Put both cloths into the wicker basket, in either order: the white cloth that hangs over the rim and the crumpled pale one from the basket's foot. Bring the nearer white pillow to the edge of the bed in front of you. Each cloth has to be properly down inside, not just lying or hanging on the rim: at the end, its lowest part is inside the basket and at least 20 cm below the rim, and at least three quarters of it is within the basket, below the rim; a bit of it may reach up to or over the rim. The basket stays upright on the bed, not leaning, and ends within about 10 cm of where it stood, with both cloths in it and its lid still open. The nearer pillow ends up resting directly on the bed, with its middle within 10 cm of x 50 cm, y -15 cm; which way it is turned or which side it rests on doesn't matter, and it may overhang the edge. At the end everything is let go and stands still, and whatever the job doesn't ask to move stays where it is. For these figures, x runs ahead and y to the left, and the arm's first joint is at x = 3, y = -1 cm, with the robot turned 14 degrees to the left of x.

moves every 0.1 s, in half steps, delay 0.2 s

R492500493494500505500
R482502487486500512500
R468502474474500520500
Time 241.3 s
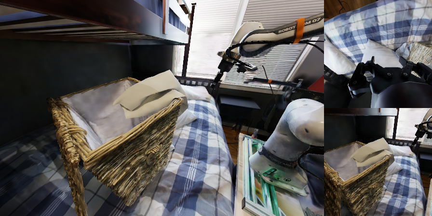C532 R589563418477596516447501415085e673488310

R457504466465498527500
R454502463459496533495
R450498465457494534495
R451494467456494537494
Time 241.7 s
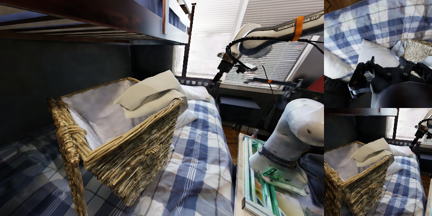C532 R585565414468595506445486417085e675488312

R450492470456494537500
R451490471456494537500
R452490473458494536500
R452488473458494536500
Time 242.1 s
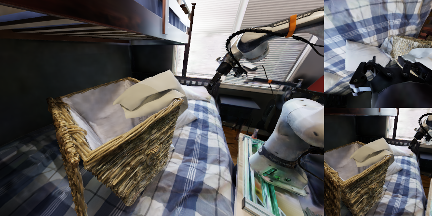C532 R579566408453587488450462422078e677488318

R453488475458494536500
R453488475458494536494
R455488478459494537494
R455490478459494537495
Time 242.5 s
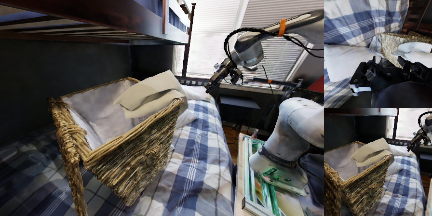C532 R571566402437571468460435435077e678487326

R458490479459494537500
R456490480459496537500
R457490482460496536500
R457490482460496536500
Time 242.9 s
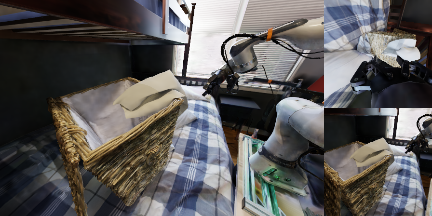C532 R566566398427552456473418449071e676487333

R458492484460496536500
R456494485462496536494
R457496486463498537494
R455496487465498536494
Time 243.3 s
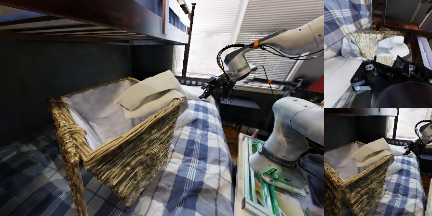C532 R560565392419522445492404473070e670486343

R458498488467500533500
R466500495481500524500
R464494492479500525500
R464484487473500530500
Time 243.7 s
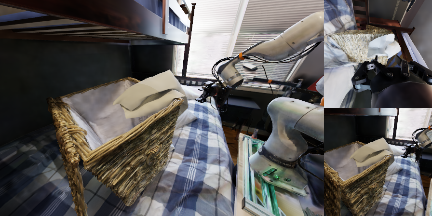C532 R554566388418496443509401494063e659486353

R460480485464500539500
R460480485459502542500
R469486493464504535500
R471490497467506531494
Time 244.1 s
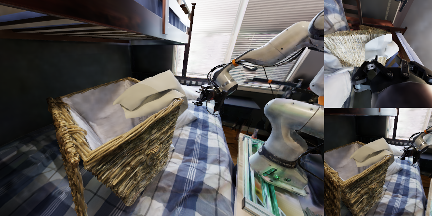C532 R548566384420482443519402505063e659491363

R475492500471506526494
R475494500474506525500
R476496497477506521500
R478498500482506518500
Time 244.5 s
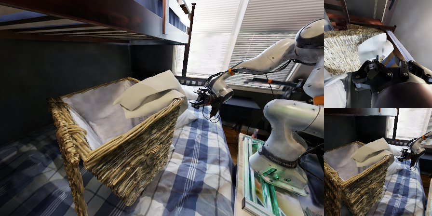C532 R545565381424463447531407520057e667501376

R479498499483506516500
R480500501485506515500
R478500500485504515500
R481502503490504512500
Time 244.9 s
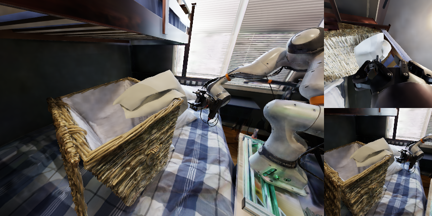C532 R543564380426454451538411527057e670508383

R486502507493504508500
R489500513497506506500
R490500516497506504500
R490500516497506504500
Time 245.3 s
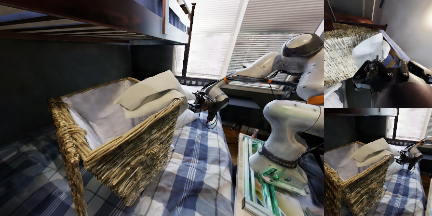C532 R541565378428448453541414532057e670513386

R491502514499506503500
R492502511
R494502505
R495500503
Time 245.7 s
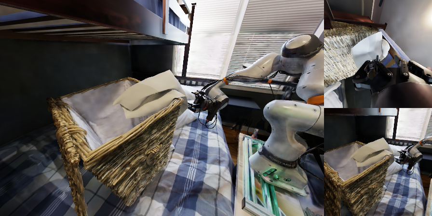C532 R541564379428448454542415531057e671513387

hold
hold
hold
hold
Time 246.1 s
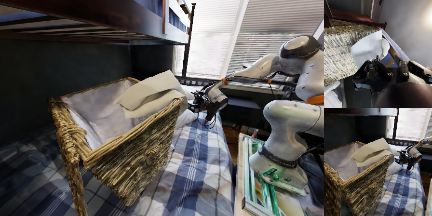C532 R540565380428447455543415531057e670515388

hold
R488490490
R473478483
R457466470
R447456460
R444454453
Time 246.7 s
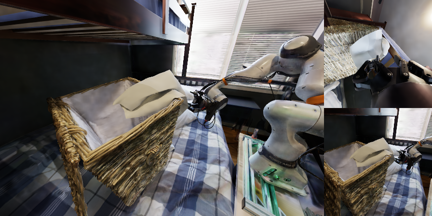C532 R538563380428446456544416531057e670514388

R445456452
R452460455
R458466459
R474478468501500497460
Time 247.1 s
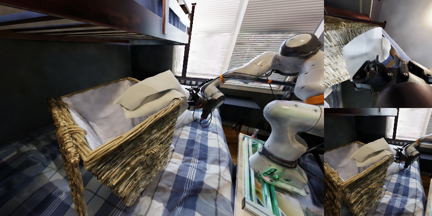C532 R529556375428446456544416532057e666513388

R488490477501500497460
R499500485503500496460
R503502489503500496460
R505502488503500496467
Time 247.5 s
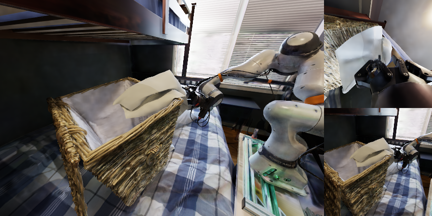C532 R524552372429445456544416532038e664512388

R505500488502500499476
R505502488504500498482
R505502488503498496482
R505502488503498496482
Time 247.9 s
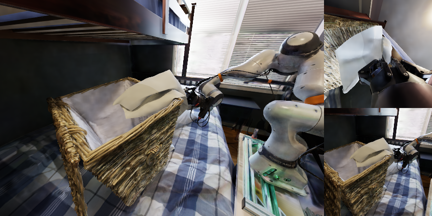C532 R524552372428445456544416532017e664512388

R504504491
R502504495
R501504497
R499504498
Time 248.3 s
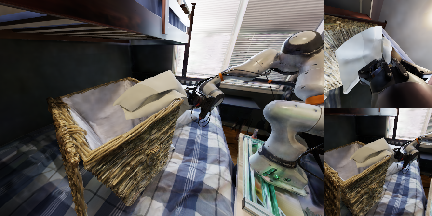C532 R525552371428446456544416531017e665512388

R499496498
R499488498
R498466496503500494490
R496446497507500487490
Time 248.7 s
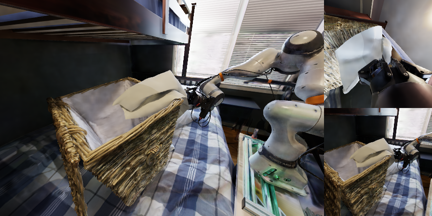C532 R525552371428447456544415530017e665510386

R494416497511500478490
R494394497516502471490
R488384490521502467490
R482382487522502464490
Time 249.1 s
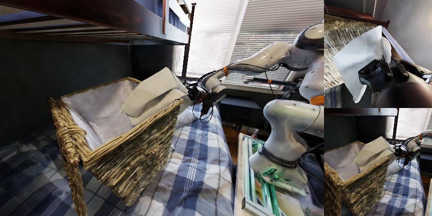C532 R525545370424454454539411526017e669504378

R473386483520504465490
R464378478518504466490
R458370475519504467490
R454362472522504468490
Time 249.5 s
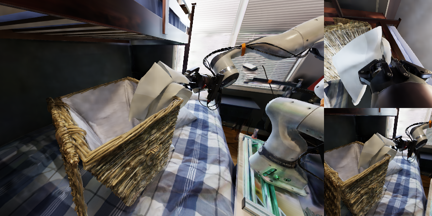C532 R522533367416477450519403513017e675493358

R454358472524504467490
R457354473525504469490
R459350474523506470490
R458348477522508468490
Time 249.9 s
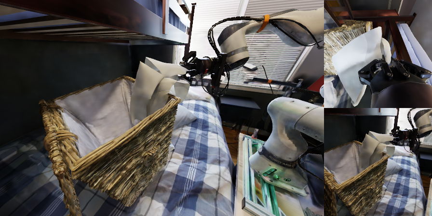C532 R514521360413502451497400501017e676490347

R460350480520510469490
R459352483520510469490
R466364495517510477490
R474374502514510484490
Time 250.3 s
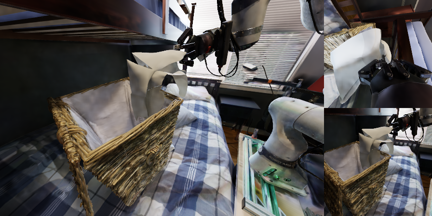C532 R509508352415526453476403490017e673487339

R488396511508506494490
R501412515
R509420518
R516424517501500506490
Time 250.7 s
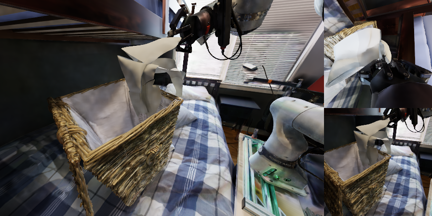C532 R503501349417538459465408484016e667484334

R519422515502500508490
R519422515502500508490
R519430510502500508490
R518450504
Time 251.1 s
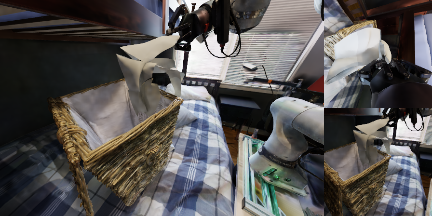C532 R502499350417539460464408484016e666484333

R512474498
R507494496
R503504496
R499508498
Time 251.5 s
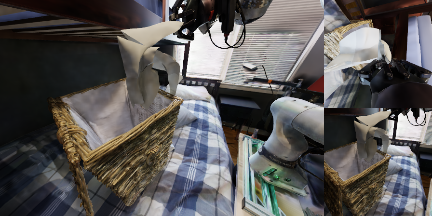C532 R504490351416537460467407484016e667484333

R499510498
R499508498
R499508498
R500506500
hold
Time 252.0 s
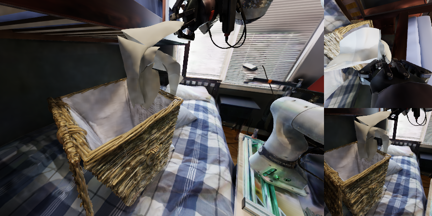C532 R505491351416537460467407484016e668484333

hold
hold
hold
hold
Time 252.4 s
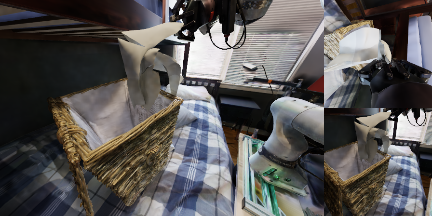C532 R505491351417537459466407484016e668484333

R482492487503502494490
R466488473506506486490
R443482455509510477490
R422476446511512474490
R412478449510514472490
R403490453510516472490
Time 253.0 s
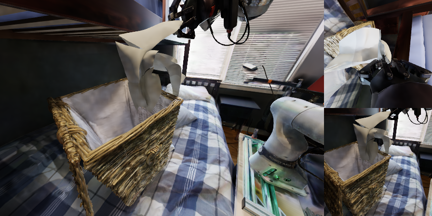C532 R502491346419544462460410482016e665483332

R400502460508516473490
R398510461508516471490
R423506477505510479490
R424514479503510480490
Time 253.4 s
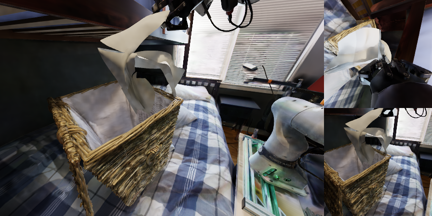C532 R493490338422555470449417480016e656481329

R424522479503512480490
R418530473504514478490
R434522478501510484490
R432532482501510484490
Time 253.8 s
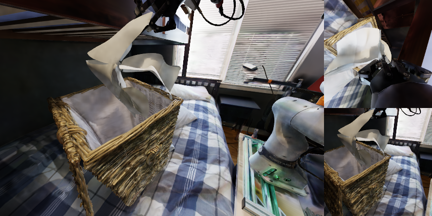C532 R482494332427565478438424480016e644481328

R431542489502512483490
R429552490503512480490
R427562491501512481490
R427570495501514481490
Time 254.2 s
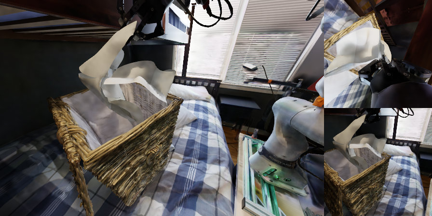C532 R474501328431571483431429482016e634481328

R432570499500514482490
R438574503500512482490
R445576504500512482490
R451572505501510484490
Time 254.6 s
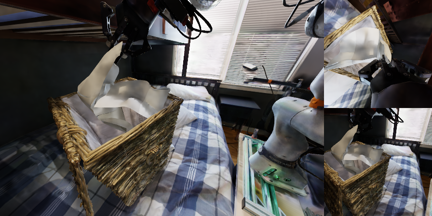C532 R465512326437577489425436486016e624483328

R457576504501510484490
R461580502501510484490
R465576502499508485490
R470578502499508485490
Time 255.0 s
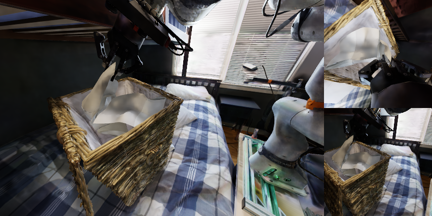C532 R460525328442581493419442490016e616486329

R472580503499508485490
R475574504500506487490
R478578505499506485490
R480582506499506485490
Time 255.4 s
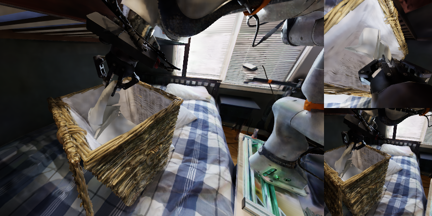C532 R457538329448585496415448493016e610488330

R480576506500506487490
R480582506500506487490
R481586507500506487490
R481576507500506487490
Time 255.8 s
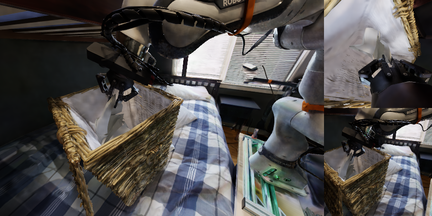C532 R456550330454589497411454495016e605491330

R481580507500506487490
R480582510500506487490
R480574510501506488490
R480572510501506488490
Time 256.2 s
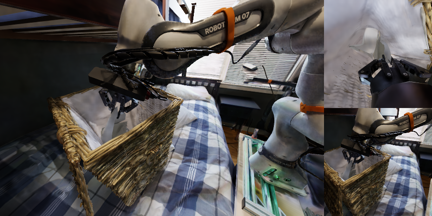C532 R455562331459591498409459497016e601493331

R480564508502506490490
R481558507500506491490
R484552504500506491490
R487540505501504493490
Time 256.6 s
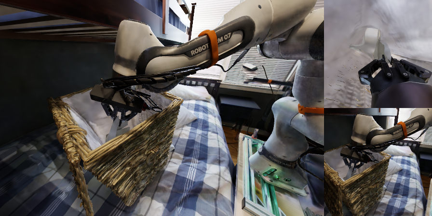C532 R454574332465594499406465499016e596497331

R487532505501504493490
R488524504499504494490
R488522504500504496490
R490526503499504494490
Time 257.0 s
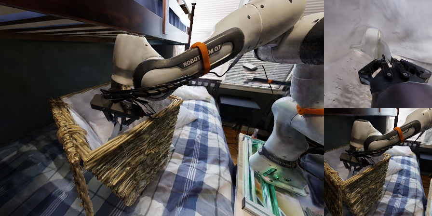C532 R453580333467595500405467500016e593499331

R490530503501504493490
R490534503501504493490
R492536502501504493490
R494536501501502493490
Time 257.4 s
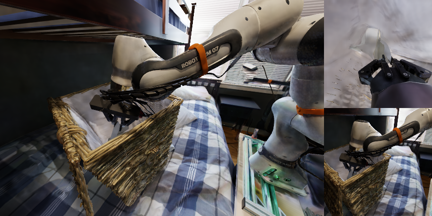C532 R453581333468595500405468501016e592500331

R494536501499502494490
R495536503499502494490
R496536502499502494490
R496536502499502494490
R496536502499502494490
R496536502499502494490
R496536502499502494490
R496534502499502494527
R496534502499502494527
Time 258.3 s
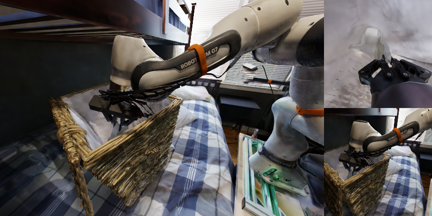C532 R452581333468595500405468501016e591500331

R496530502499502494526
R496522502499502494517
R500484500501502497508
R504446500501500502500
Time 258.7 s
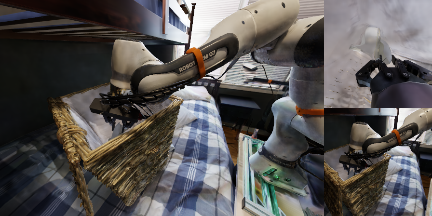C532 R452584333469595500405469501039e591501331

R517398498503498505500
R530364498504496507500
R544342497504494507500
R554332499505492509500
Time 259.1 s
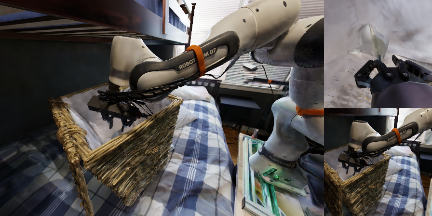C532 R451579333467594501406467501043e592500331

R565336500508486507500
R575346501510482506500
R590360503513472502500
R601370504514466502500
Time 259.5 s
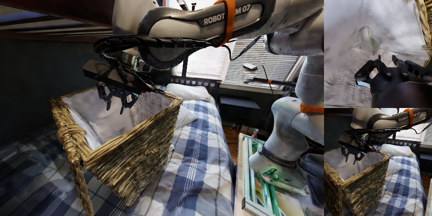C532 R456555333461592502408461498043e601493330

R615382508518458500500
R625388514518454500500
R624412526518454500500
R619436533515456499500
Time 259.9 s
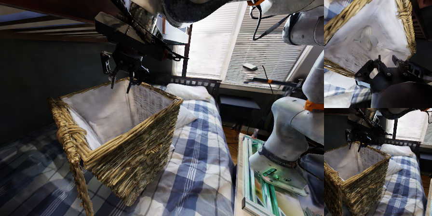C532 R466533334458591503410460482043e613487329

R607458532512458496500
R602480539511458494505
R597494547510458493505
R589500546508460494500
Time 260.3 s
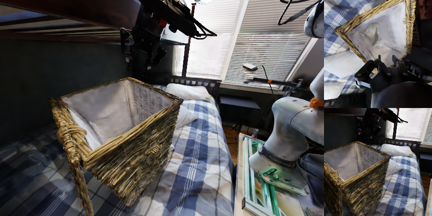C532 R480521339457590504416462461044e626483329

R591504549508460494500
R591506549509458495500
R589508549509460495500
R591508549509458495508
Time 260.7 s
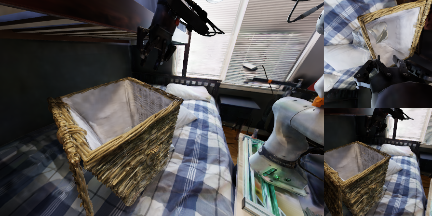C532 R490520348459591503423468445048e634481329

R591510549508456494508
R585508546506458495505
R581514548507458496500
R578520550507456496500
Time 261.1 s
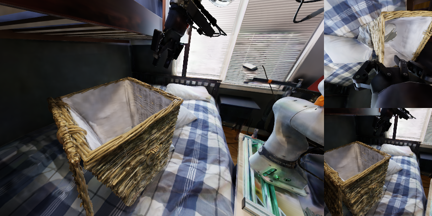C532 R499521357461592503432473432056e641481329

R569524541507458496500
R563534544507456496506
R557544545507454496506
R549542538505460497500
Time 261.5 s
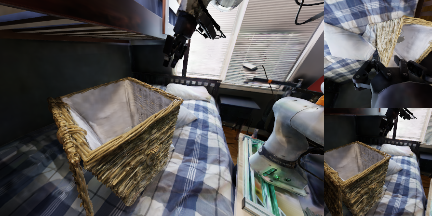C532 R509523368464593502446480418057e646481330

R538552539505460497500
R527560538504458500500
R518564538505460502500
R504574538505462502500
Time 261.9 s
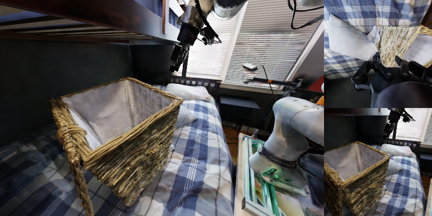C532 R516530377468595500460487409062e648481332

R492580536505462502500
R482586534505464502500
R479566525502472504500
R475566522503474505500
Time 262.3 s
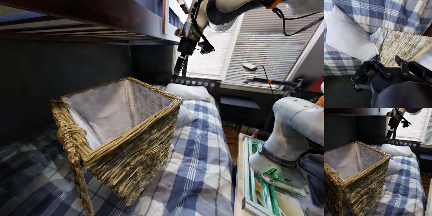C532 R518541383471596498476491403062e647481333

R471568522503472505500
R467578524503470505500
R473562518502476504500
R470566520502478504500
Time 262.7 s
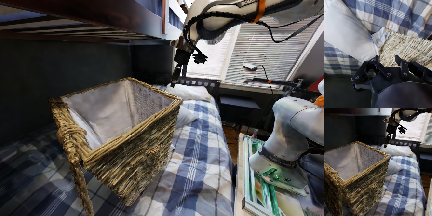C532 R515552387472596497487493401062e641481335

R467570519503476505500
R465578523503472505500
R472562519503478505500
R470566520502478504500
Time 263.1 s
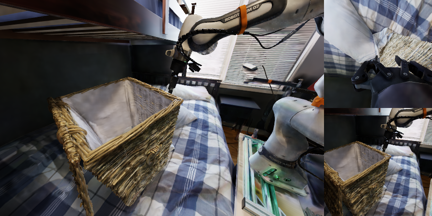C532 R512563391474596496497495400062e634482336

R466568522504476503500
R462576527505474504500
R466560525503480505500
R464564526503482505500
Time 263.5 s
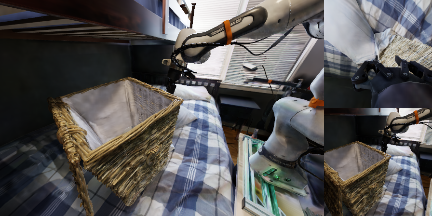C532 R510572393475597495505496400062e628483338

R459566526503482505500
R454572529503482505500
R460556528502486504500
R458562527502488504500
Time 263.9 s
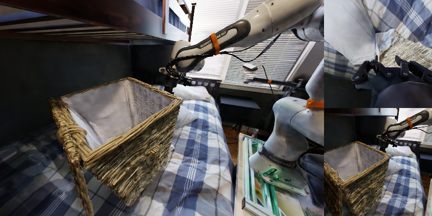C532 R506585396476597495514498401062e619486339

R453566527501490506500
R449576524501492506500
R457560520501492506500
R456562519501494506500
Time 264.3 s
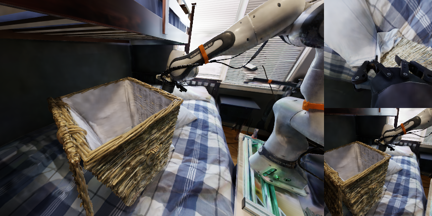C532 R502595398477597495518499402062e611489341

R455556517499494507500
R455552517499496507500
R459546517499496507500
R461540516499496507500
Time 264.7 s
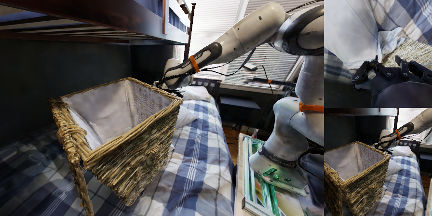C532 R499606399478597495519499402062e604493342

R468524512499496507500
R471518513499496507500
R474514511499496507500
R474512511499496507500
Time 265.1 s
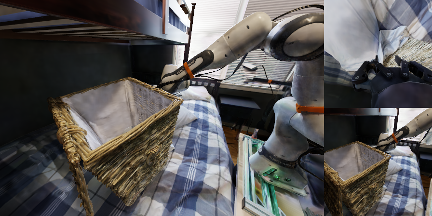C532 R496612400478598495520499402062e599497344

R476514510499496507500
R473514509498496510500
R473516509498496510500
R476514510499496507500
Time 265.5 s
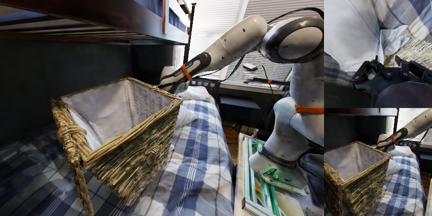C532 R494615401479598495520499402062e597498344

R480508510499498507500
R482502509499498507500
R482498509499498507500
R483496507499498507500
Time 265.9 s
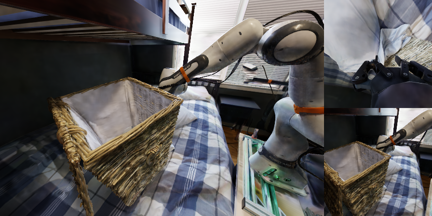C532 R493617401478598495520499402062e595500345

R483496507499498507500
R488498506499496507500
R491500505
R497502504
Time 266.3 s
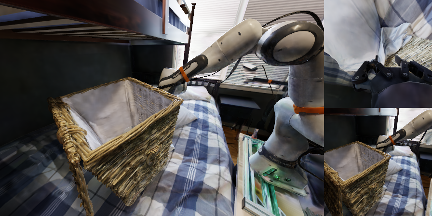C532 R492617401477597495520500402062e595500345

hold
hold
hold
hold
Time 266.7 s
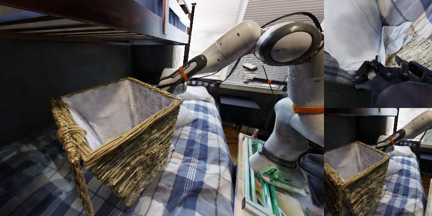C532 R491617402475597494521500402062e595500346

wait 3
R496518497
R492536497
R487560498
R485578497
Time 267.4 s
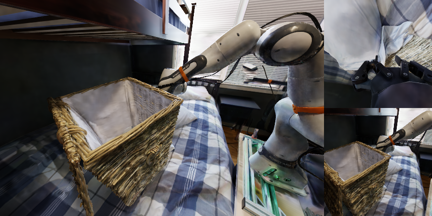C532 R491617402475597494522500402062e594501346

R481586499
R478588500
R476586501
R474584502
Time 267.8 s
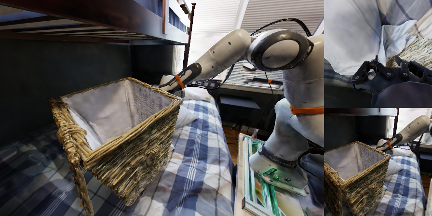C532 R490626401475597494521500402062e591504347

R474582502
R474582502
R474572502
R476564501
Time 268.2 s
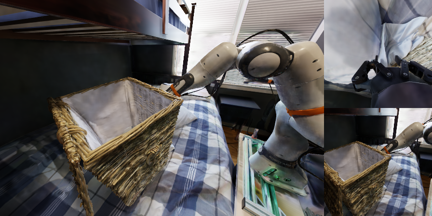C532 R487641400475597494521500402062e584512350

R479540504500500500460
R484520504500500500460
R488506504499500503460
R490498503499500503460
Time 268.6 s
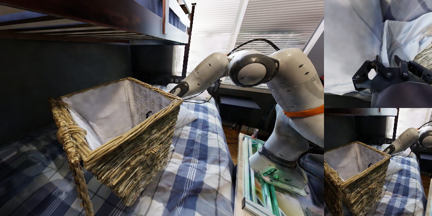C532 R485650400476597494521500402053e580519351

R494496501499500503462
R496496500500500500472
R497498499500500500481
R499500498500500500491
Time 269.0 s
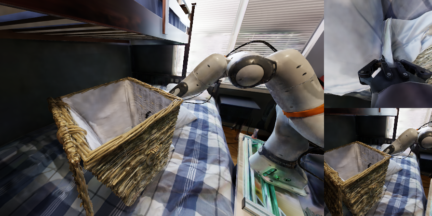C532 R484651400475597494521500402014e580520352

R499500498500500500494
R499500498500500500494
R500500500500500500494
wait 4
R500496500
R500490500
R500478500
R500464500
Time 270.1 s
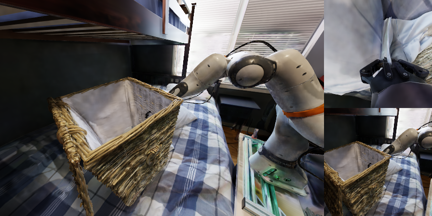C532 R484650400475597494521500402006e580520352

R512444501
R524428503
R541408506
R559396505497500495494
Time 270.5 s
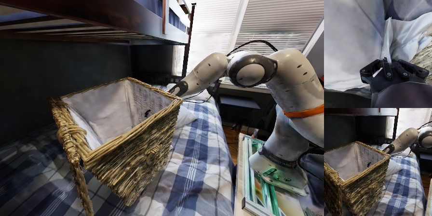C532 R482648401474596495521500402005e580519352

R573384502498498492494
R582378498498498492494
R588368495498496492494
R592364490499496494494
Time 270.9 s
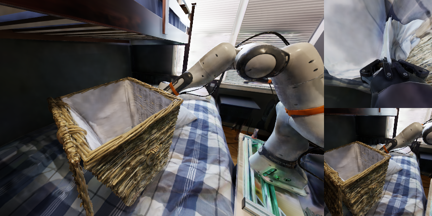C532 R484634404472596495521501402005e586511351

R595358487497494495494
R599354482497492495494
R600350479498490496494
R602348479498490496494
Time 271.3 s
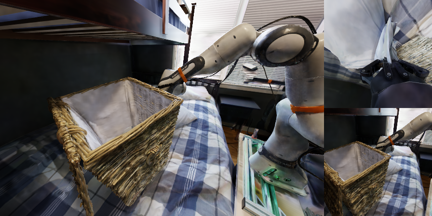C532 R490615405471596495524502403005e596500348

R602350474499488498494
R601352472499488498494
R598354467502486499494
R596356463503486501494
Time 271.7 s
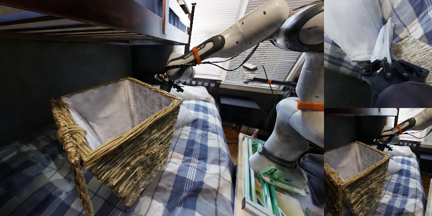C532 R498592404469595494529503404005e610490344

R591358459504486503494
R590360457505486504494
R589364454505486506494
R585366451507486505494
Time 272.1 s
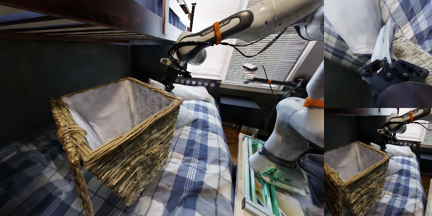C532 R505569401466594493534506406005e625484339

R582368446508484507494
R578370441509484509494
R573372437509484509494
R571374438510486511494
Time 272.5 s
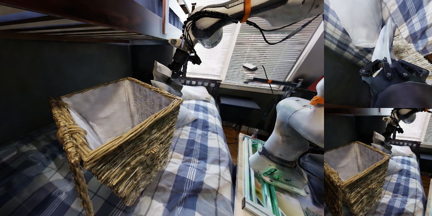C532 R512547396460591495540512409005e640481334

R568378440512486510494
R566382441511486508494
R558404452510488506494
R549424463506490503494
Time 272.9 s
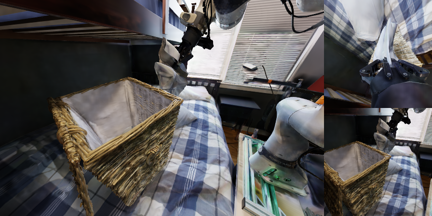C532 R518525388452588496545521413005e652481329

R536458479504494500494
R527486491502496495494
R520504499501498493494
R516510501501500493494
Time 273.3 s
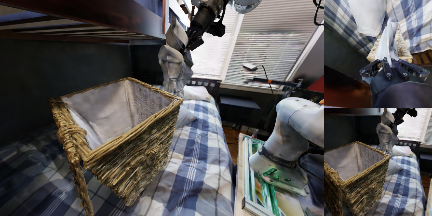C532 R523512383448585497547526416005e660482326

R516510501501500493494
R516510501501500493494
R513508500501500493494
R509504500
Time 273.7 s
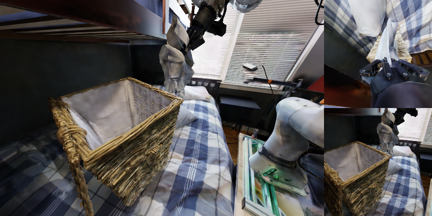C532 R524512382448586497548527417005e661482326

R507500501
R503498501
R503496501
hold
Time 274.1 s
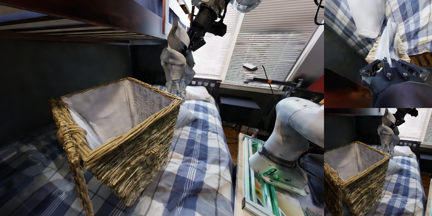C532 R525513382451587497550526417005e661482326

hold
hold
hold
hold
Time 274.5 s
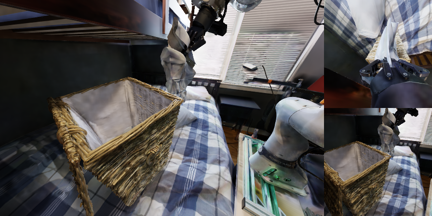C532 R525513383451587497549525417005e661482326

hold
R503476492503496505494
R505452484507494510494
R507412465516488517494
R506384452522484520494
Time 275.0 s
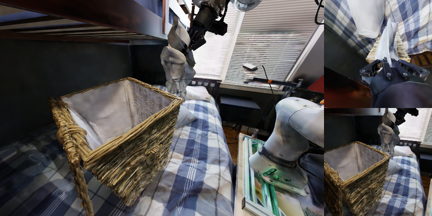C532 R525512382450587498549526417005e662482326

R499368433530482523494
R492366421535480524494
R478376410539480523494
R462384405542480523494
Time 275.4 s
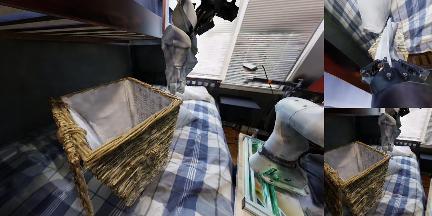C532 R526495375442581502551538423005e667484324

R444398401541480522494
R431406398542482521494
R424428411536486517494
R421446422530488514494
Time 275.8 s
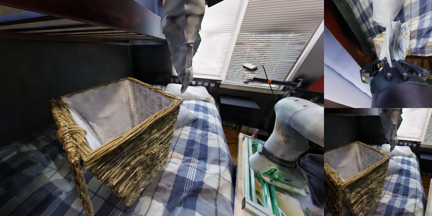C532 R524477359433573511553557437005e670485321

R417458433524490512494
R428472457518494509494
R421480458515494508494
R415484454514494506494
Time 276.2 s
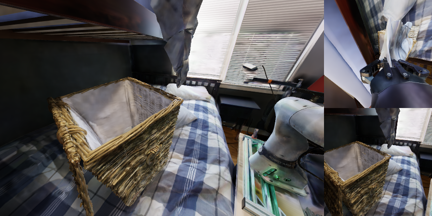C532 R516468346428567517552569450005e668484319

R408486444516494505494
R418490455513494504494
R413492455512494505494
R409494455512494505494
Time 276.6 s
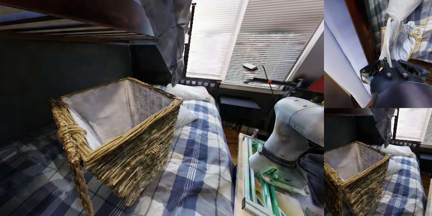C532 R509466338427565520553573457005e662483319

R402494450512494505494
R416496460509496504494
R411498459509496504494
R408500458511494503494
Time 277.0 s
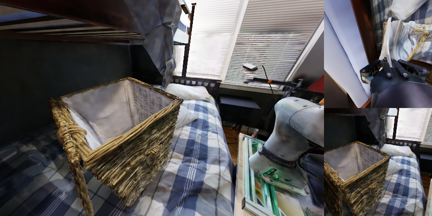C532 R500466330426564521554575462005e655481320

R400500451513494502494
R413502459509494504494
R413520467506496499494
R414536473504496495494
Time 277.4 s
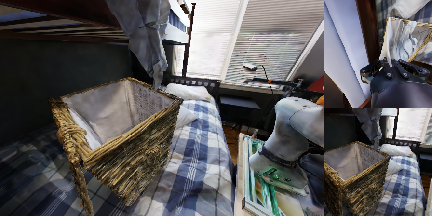C532 R491467322425562523554577467005e646481320

R409548473504498491494
R425542478503498492494
R436554490499500489494
R447566503497502486494
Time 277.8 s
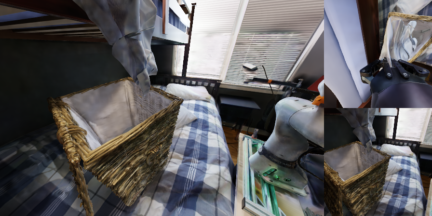C532 R481472317427563525556577470005e637481321

R451582510495504482494
R459566508496504484494
R462572509494504485494
R464578510493504483494
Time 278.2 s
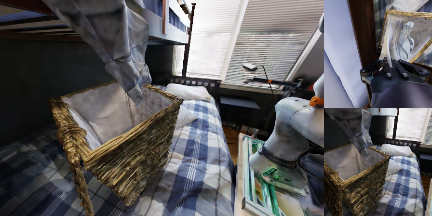C532 R475481317432568526561573468005e630482323

R468588512492504480494
R471572509493502483494
R471574509492504484494
R473580509491504482494
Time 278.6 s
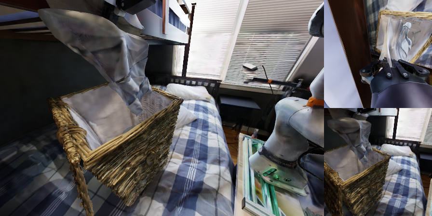C532 R472493319439575526566566464005e625483324

R473590509490506480494
R476572506492504484494
R474576507490504485494
R477580508489504483494
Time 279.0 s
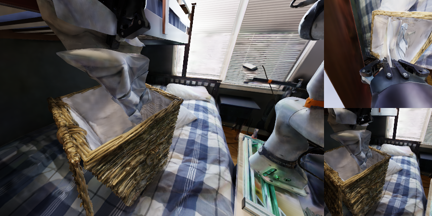C532 R470504322447581526570559460005e620484325

R478590509488506481494
R478598509484506479494
R477604512483508480494
R479602511482508478494
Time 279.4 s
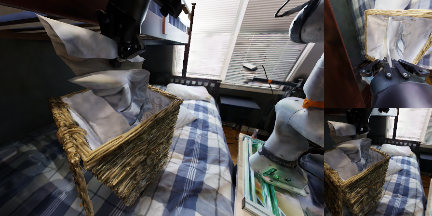C532 R469514323453585526572553456005e616486327

R480602510480508479494
R482602509480506479494
R483598507478506480494
R485600506479506482494
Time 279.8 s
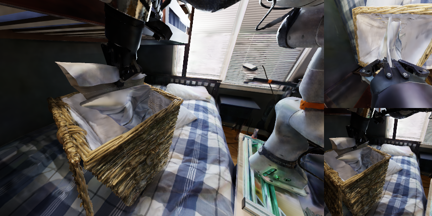C532 R467530327465591524575542449005e608489329

R485600506479506482494
R486592503480506483494
R488594502481504485494
R491598500481504485494
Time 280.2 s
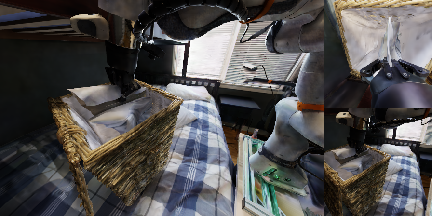C532 R466544329475595520576532443005e603492331

R495602498483502484494
R499628498483502480494
R501654502482502478494
R504652503483500477494
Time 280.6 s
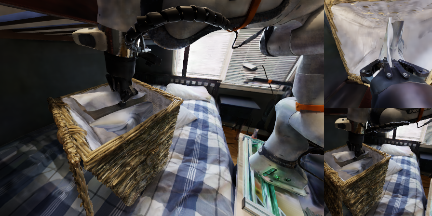C532 R464548329477596516575528440005e600494332

R507650505486500478494
R510646506486500478494
R512644501486498478494
R513644500489498479494
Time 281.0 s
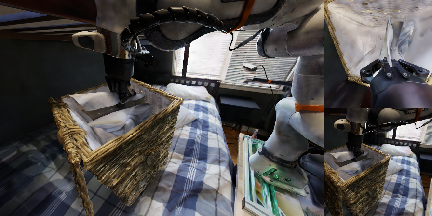C532 R463550330477596514575527439005e598495333

R513644500489498479494
R512642501489498479494
R512642501489498479494
R513642500489498479494
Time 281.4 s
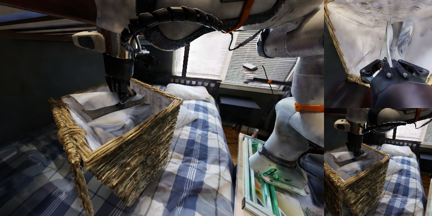C532 R463550330477596514575527439005e598495333

R513642500489498479494
R513642500489498479494
R513642500489498479494
R513642500489498479494
R500500500500500500494
hold
R503504501
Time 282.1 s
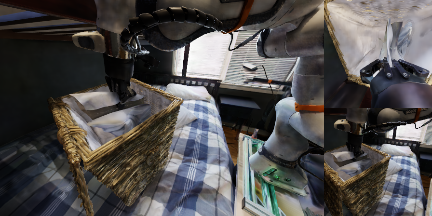C532 R463550330477596514575527439005e598495333

R503510501
R504512503
R504514503
R504514503
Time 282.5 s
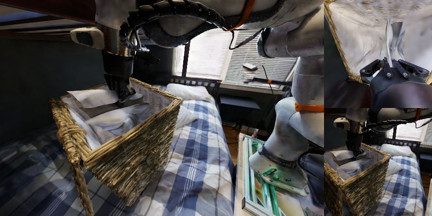C532 R463548329476596514574527439005e598495332

R504514503
R503512501
R503512501
R502512499
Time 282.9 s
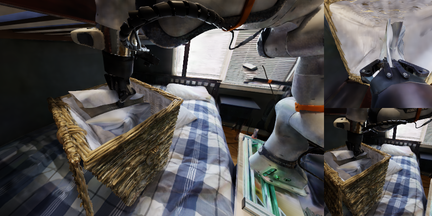C532 R463548330477596515574527439005e599495332

R502510499
R501510497
R501510497
R501508497
R509518495504496503494
R518526491505492506494
R522552491507490505494
R526578493505490502494
R523606497499494494494
R522632502495496487494
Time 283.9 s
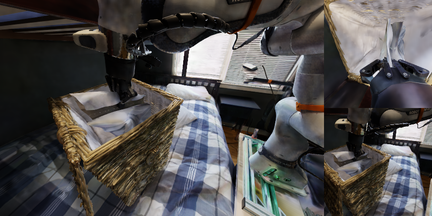C532 R464549329474595516575530441005e601494332

R517632502493498483494
R514656502489498479494
R514654497490498480494
R512650494488498481494
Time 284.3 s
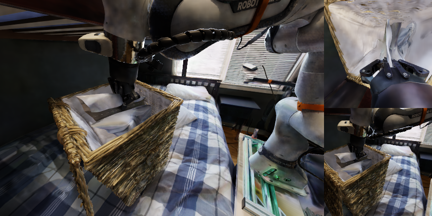C532 R465551329473595517575532442006e603492331

R512648489488498481494
R510642484486498482494
R508664480484500479494
R499628480484500486494
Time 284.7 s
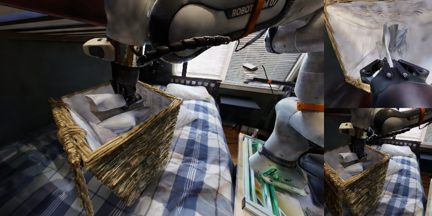C532 R466556332477596517576529442006e602493332

R488606472481500490494
R492612463479500486494
R495616460479500486494
R497632456477500483494
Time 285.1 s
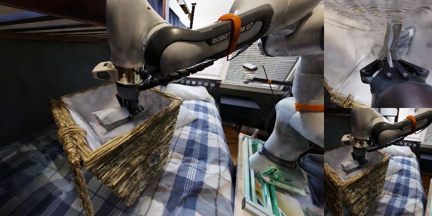C532 R468567334483597516577524441006e599494334

R501644454476500481494
R505642450478498480494
R510636445478498480494
R514628441479496482494
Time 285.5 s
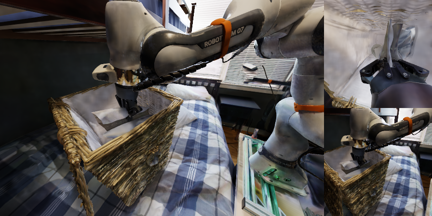C532 R466569336483597515576523439006e597496335

R519634438478496480494
R523630436478496480494
R525626435480496479494
R527622434480496479494
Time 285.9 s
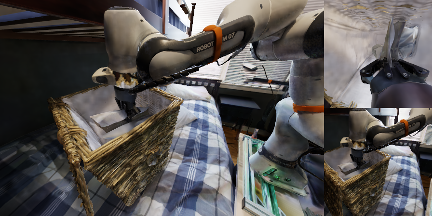C532 R464572338484598514575521438006e595498336

R530628432479496477494
R532628431479496477494
R532626431480496479494
R534624431480496479494
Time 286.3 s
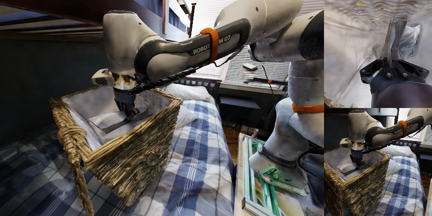C532 R463573338485598514575521438006e594499336

R535622430480496479494
R537622429480496479494
R537622429480496479494
R537622429480496479494
R537622429480496479494
R537622429480496479494
R537622429480496479494
R537620429480496479494
R539620428480496479494
R539620428480494479494
R500500500500500500494
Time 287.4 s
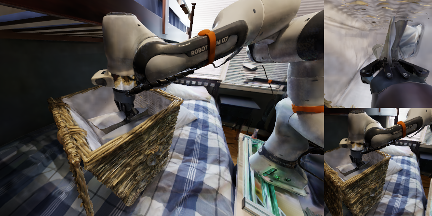C532 R462574339485598514575521437006e593499336

hold
R502502499
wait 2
R501502497499500498537
R501500497499500498537
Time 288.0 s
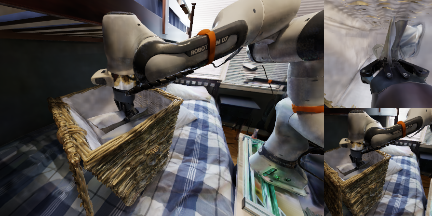C532 R462573339484598514575521437006e593499336

R501498497499500498535
R501494497500500500525
R501482493503498505516
R502472486506496512507
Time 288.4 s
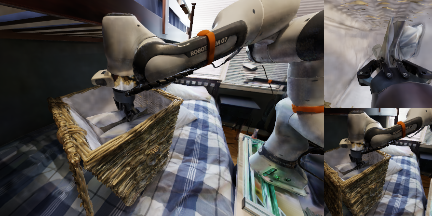C532 R463574339485598514575520437031e593500336

R501462481510496520500
R502452478513496525500
R509436477515496528500
R515424476516496530500
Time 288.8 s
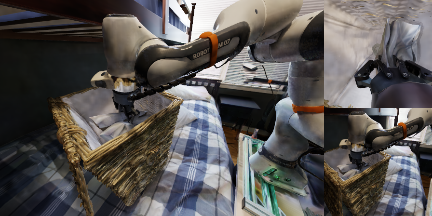C532 R462574337482597516576524439043e594498335

R519404476515494528500
R524388476513494525500
R527374479508494520500
R528366481505494518500
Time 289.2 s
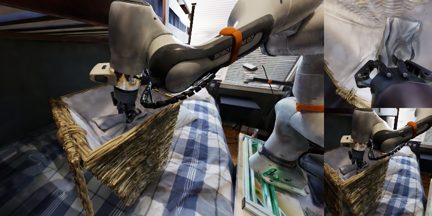C532 R463566333472594521574535443043e601494332

R536360488501496515500
R549358490498498510500
R565354500495500507500
R576350508491502505500
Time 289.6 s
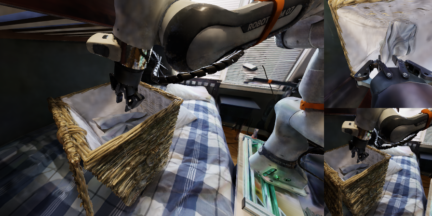C532 R466549331464590524572543445043e609489330

R590362534488508504505
R601376555486510503505
R596416567488510502510
R591452570488510499507
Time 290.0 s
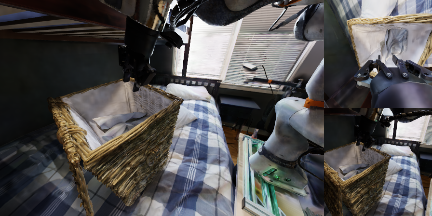C532 R475532332463590522569542441045e619485328

R584480567490508498505
R563492544493504499500
R561496543493504499508
R564496545491504500508
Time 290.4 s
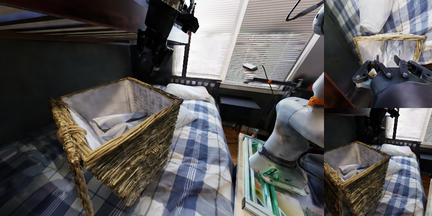C532 R487522344465592520563538433055e629482327

R572494555491506500505
R562492545494504501500
R563492546494504501507
R563496546494504501507
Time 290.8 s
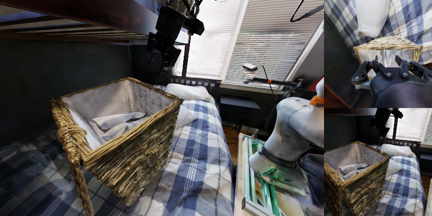C532 R496523354468593518560534427063e635481326

R569498554492506502507
R556496543494504501500
R555500546494504501506
R553506549494506501506
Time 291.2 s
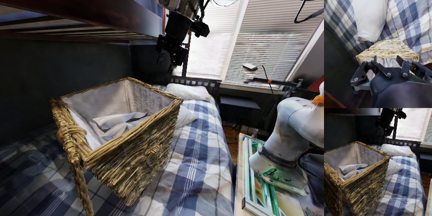C532 R503525362470594517556532424070e640481326

R555512557492506502505
R545508544494504501500
R541514548494504501505
R538518550494506501505
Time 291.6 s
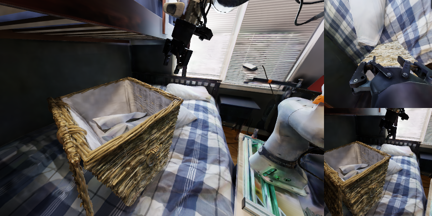C532 R511528372473595515551528419076e643480326

R539526557492506502505
R530518545495504503500
R523522549496504505500
R517528550496504505500
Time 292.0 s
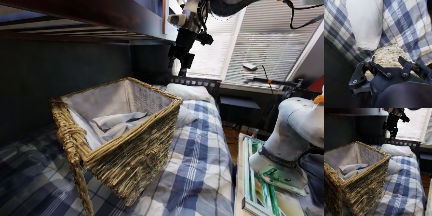C532 R517533381477596514547523415081e644480326

R514536558496506505500
R505528549497504506500
R498534553497504506500
R493540556497504506500
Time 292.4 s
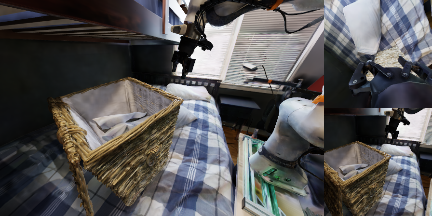C532 R523539389480597512543520412081e644480327

R492550563497506506500
R489538553498504505500
R486542555498504505500
R484544556498504505500
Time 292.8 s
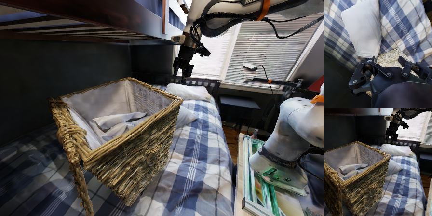C532 R525548397482598510538517409081e642481330

R482552561498506505500
R481540550498504505500
R480544553498504505500
R480546556498504505500
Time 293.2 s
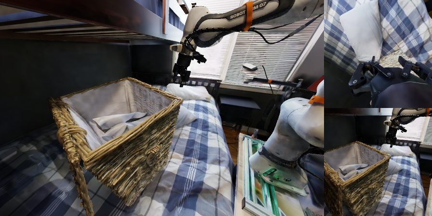C532 R526555404484598510535515407081e638481332

R479552563498506505500
R479540554499504507500
R478542557498504505500
R477544559498504505500
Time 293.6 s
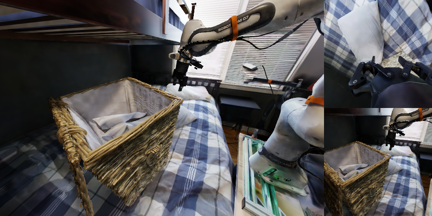C532 R526566412487599509530512405081e632482337

R477550568498506505500
R473536561499504507500
R471538565498504505500
R470542568498506505500
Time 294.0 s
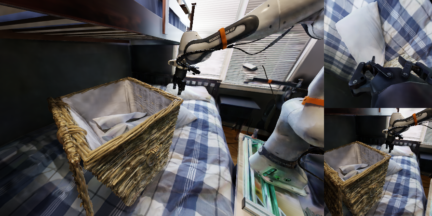C532 R528576418489599507526510404081e627484341

R469548575498506505500
R470536563499504507500
R470542568498504505500
R469544570498506505500
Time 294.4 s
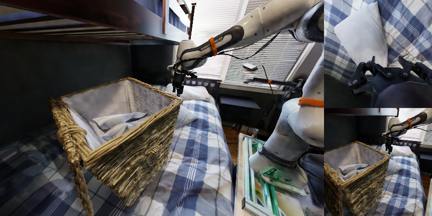C532 R528585425491599506521508403081e621486346

R468550577498506505500
R470538568499504507500
R468540569499504507500
R468538564499504507500
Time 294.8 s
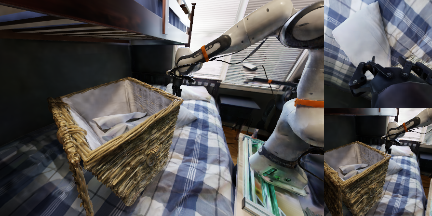C532 R528593432493600505517506402081e616489351

R468534564499504507500
R470530559501504506500
R470522554501502506500
R469508543502500508500
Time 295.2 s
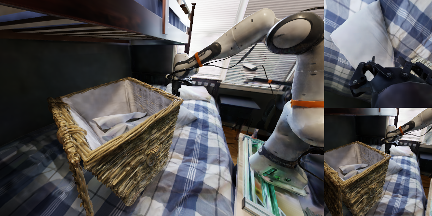C532 R528601438495600503513504401081e611494356

R468504539500500509500
R471500535500500509500
R473500534500500509500
R475502534500500509500
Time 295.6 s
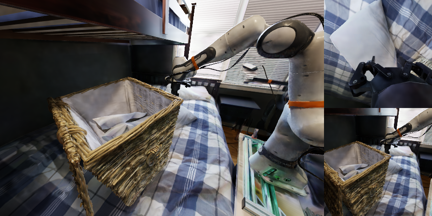C532 R528606443496600503512503401081e607497359

R475502534500500509500
R475502534502500508500
R475500534502500508500
R475496529502500508500
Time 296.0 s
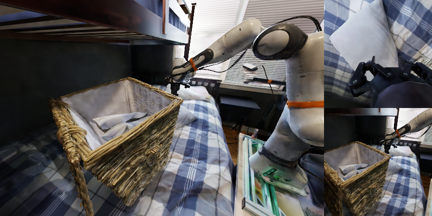C532 R527609445497600502510503401081e606499361

R474492525502500508500
R475488522501498511500
R475486522501498511500
R477484521501498511500
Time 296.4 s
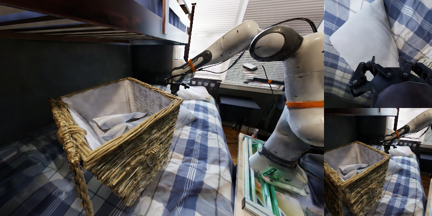C532 R527610446497600502510503401081e605500362

R477486521503498510500
R480488517502498508500
R483494511
R488500504
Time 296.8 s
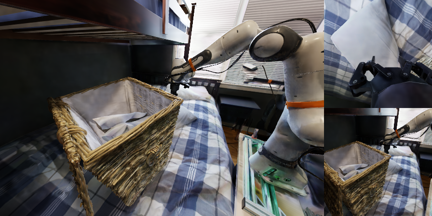C532 R526609448495600503510503401081e605500362

R493502499
R496502497
hold
hold
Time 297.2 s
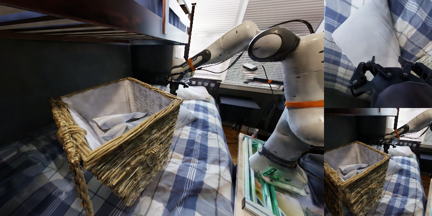C532 R524608449493600503510504401081e605501363

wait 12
R502518504
R502538508
R501568515
R499594521
R499596519
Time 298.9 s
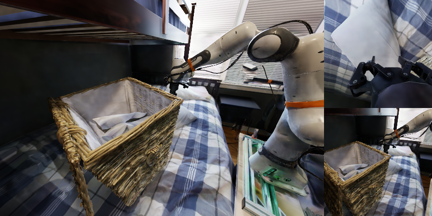C532 R524610449493600503510504401081e604502364

R497602520
R493600522
R491590523
R489592522
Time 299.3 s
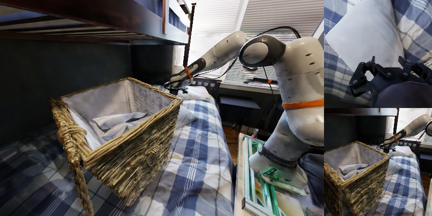C532 R525623451494600503509504401081e601507368

R486596521
R486572516
R487572514
R486570512
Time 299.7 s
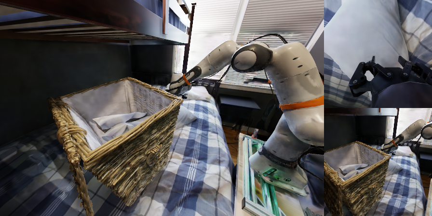C532 R526636453494600503509504401081e598513372

R487574509
R489580508
R489578508
R490578507
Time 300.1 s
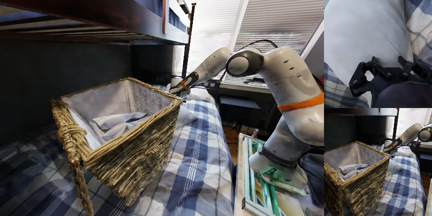C532 R526644454494600503509504401081e595517374

R493562508501498502460
R493548508501498502460
R493532508501498502460
R492520506498498501460
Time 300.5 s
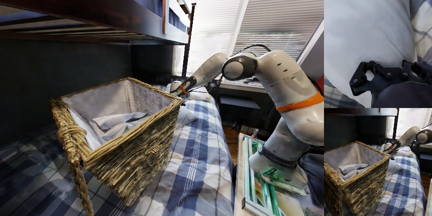C532 R525652453493600503509504401078e594522376

R494518501498498501460
R496520500498498501460
R497524499497498499461
R500528500497498499471
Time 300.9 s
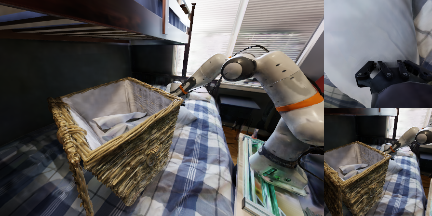C532 R524653455493600504509505401033e593523377

R499528498497498499481
R501530497497498499484
R501530497497498499484
R501530497497498499484
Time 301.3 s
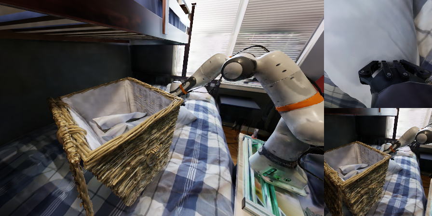C532 R524652455492600504509505401015e593523377

R501530497
R501530497
R501530497
R501530497
R501510497
R501488497
R501462497
R501436497
R501422497
R499408498
R500420500
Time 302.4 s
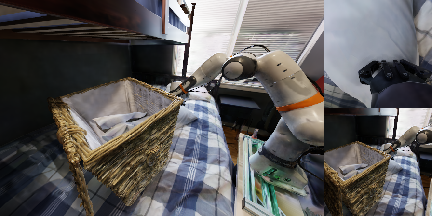C532 R524651455493600503509504401015e594522376

R503438501
R504456500
R506468499
R506476499
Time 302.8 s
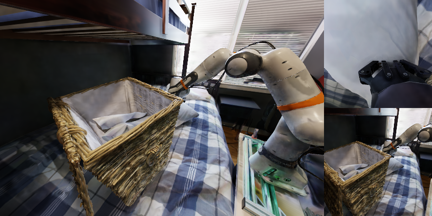C532 R523644455492600502510503401015e595518375

R509482500
R509490500
R506496499
hold
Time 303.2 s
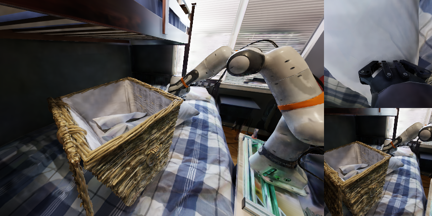C532 R523640455492600502510503401015e596517374

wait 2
R500504500
R521504493
R545504488
R574504482502502499490
R593502479
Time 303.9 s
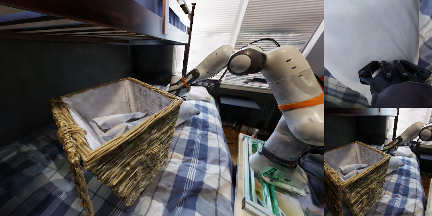C532 R525639454493600502510503401015e597515374

R597500479
R601496477
R600494475502502504490
R594492476
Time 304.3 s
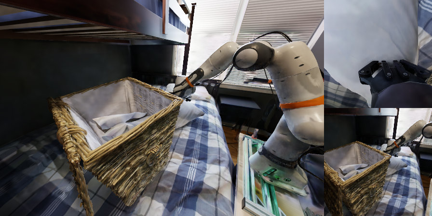C532 R537640452494600502510503401015e601510372

R593492474502504504490
R591492475502504504490
R585490476503504505490
R587490477503504505490
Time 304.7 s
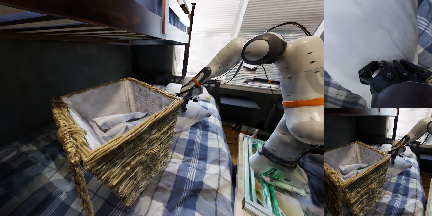C532 R550641449495600502509502400015e607504370

R588490479503504505490
R585490481504504507490
R586490482504504507490
R587488481504504507490
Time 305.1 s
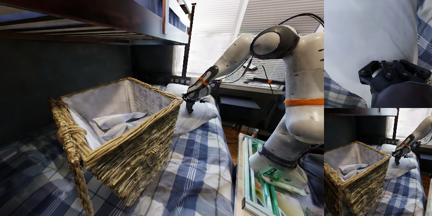C532 R565641444496600502508502400015e613499367

R584488483504506507490
R584486483504506507490
R585486485504506507490
R581486487505506506490
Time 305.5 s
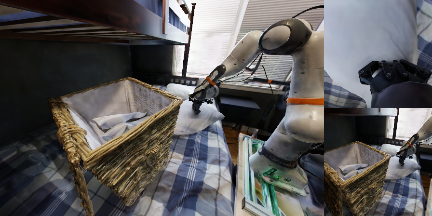C532 R579641441496600501507502400015e619495365

R584486488505504506490
R584486488505504506490
R582486489505506506490
R584490492505506506490
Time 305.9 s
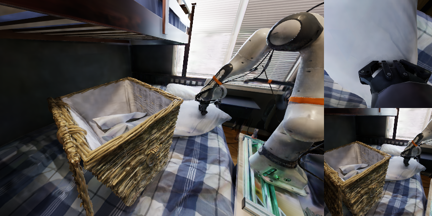C532 R593641437496600501507501400015e625491362

R587494493507506505490
R577496496507506505490
R565520500507506505490
R553542502507504505490
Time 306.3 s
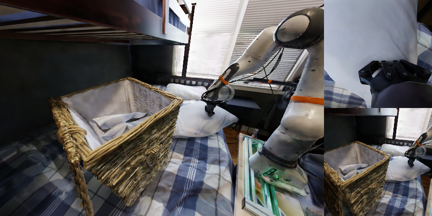C532 R606641433495600500505500400015e629489360

R533558507506504503490
R516568514505504502490
R506556520505502502536
R500542522505502502536
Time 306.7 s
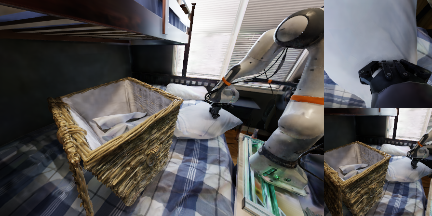C532 R614645430493600501504502400015e631490362

R495526525505502502535
R492514527505504502526
R493514526504504503517
R494514523503504501508
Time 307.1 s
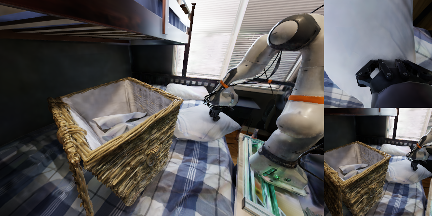C532 R615650430494600502505502400039e630492366

R495516521
R499516519
R500514513
R503512510
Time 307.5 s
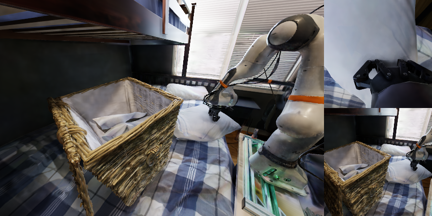C532 R614650431493600503504503400051e630492366

R504506507
R503502505
R503502505
R504498503
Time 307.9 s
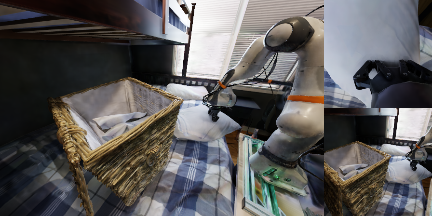C532 R614651432493600503504503400051e629493368

R504496503
R504474503
R504454503
R504416503
R504382498
R500352491498502501508
R496334484498504501508
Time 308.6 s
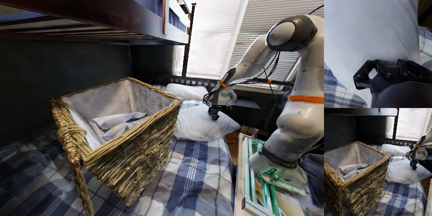C532 R615648434493600504505505400051e631491365

R496326475496504502516
R498330462496504500510
R502344456493504499518
R505356454493504499510
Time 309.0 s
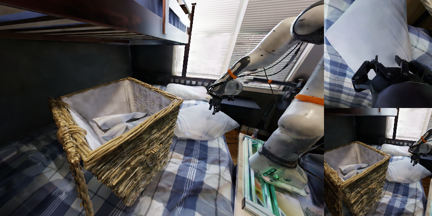C532 R614627438492600506505507400066e637485351

R509384457494504497513
R513408460494504497505
R515446460493504495500
R516472462493504495500
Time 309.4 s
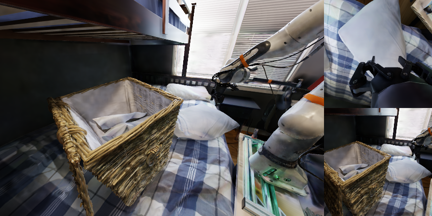C532 R612608438491599506505507400081e644481336

R517490464492506493500
R516498467492506493500
R516498467492504493500
R516498467492504493500
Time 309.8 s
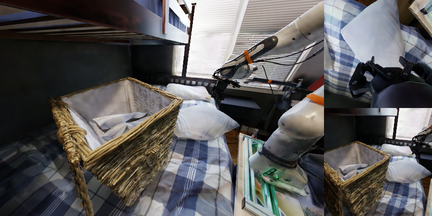C532 R612602437490599507505507400086e646481331

R512496471494504497500
R505494479
R501496484
R499500489
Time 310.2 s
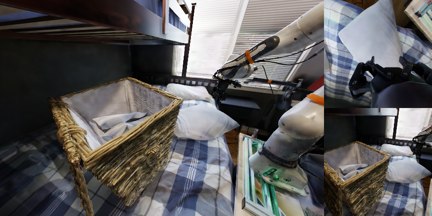C532 R614602435493600504504504400086e647481331

R498502492
R498504496
hold
hold
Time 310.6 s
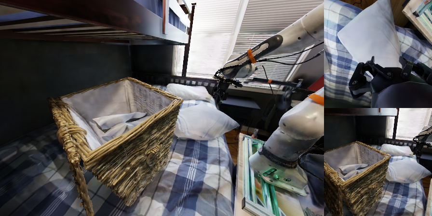C532 R614601433493600503503503400086e648481329

R500502504
R500500504
R500500504
R500500504
R500500504
R500500504
R500500504
R500500504
R500500504
R500500504
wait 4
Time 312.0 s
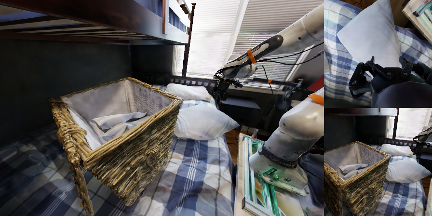C532 R614601433493600503503504400086e648481329

hold
hold
hold
hold
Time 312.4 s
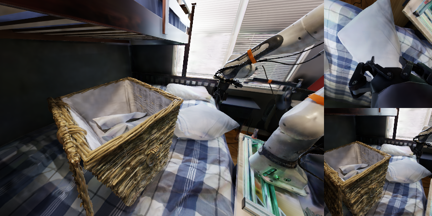C532 R614601433493600503503504400086e648481329

hold
hold
hold
hold
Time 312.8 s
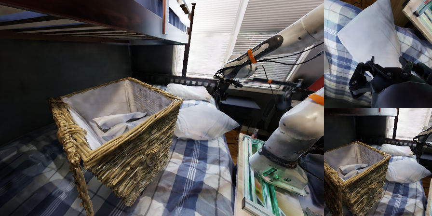C532 R614601433493600503503504400086e648481329

hold
hold
hold
hold
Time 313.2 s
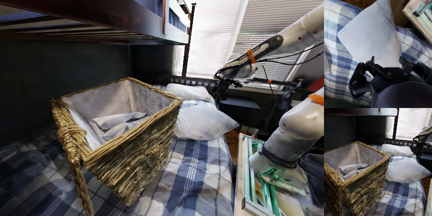C532 R614601433493600503503504400086e648481329

done
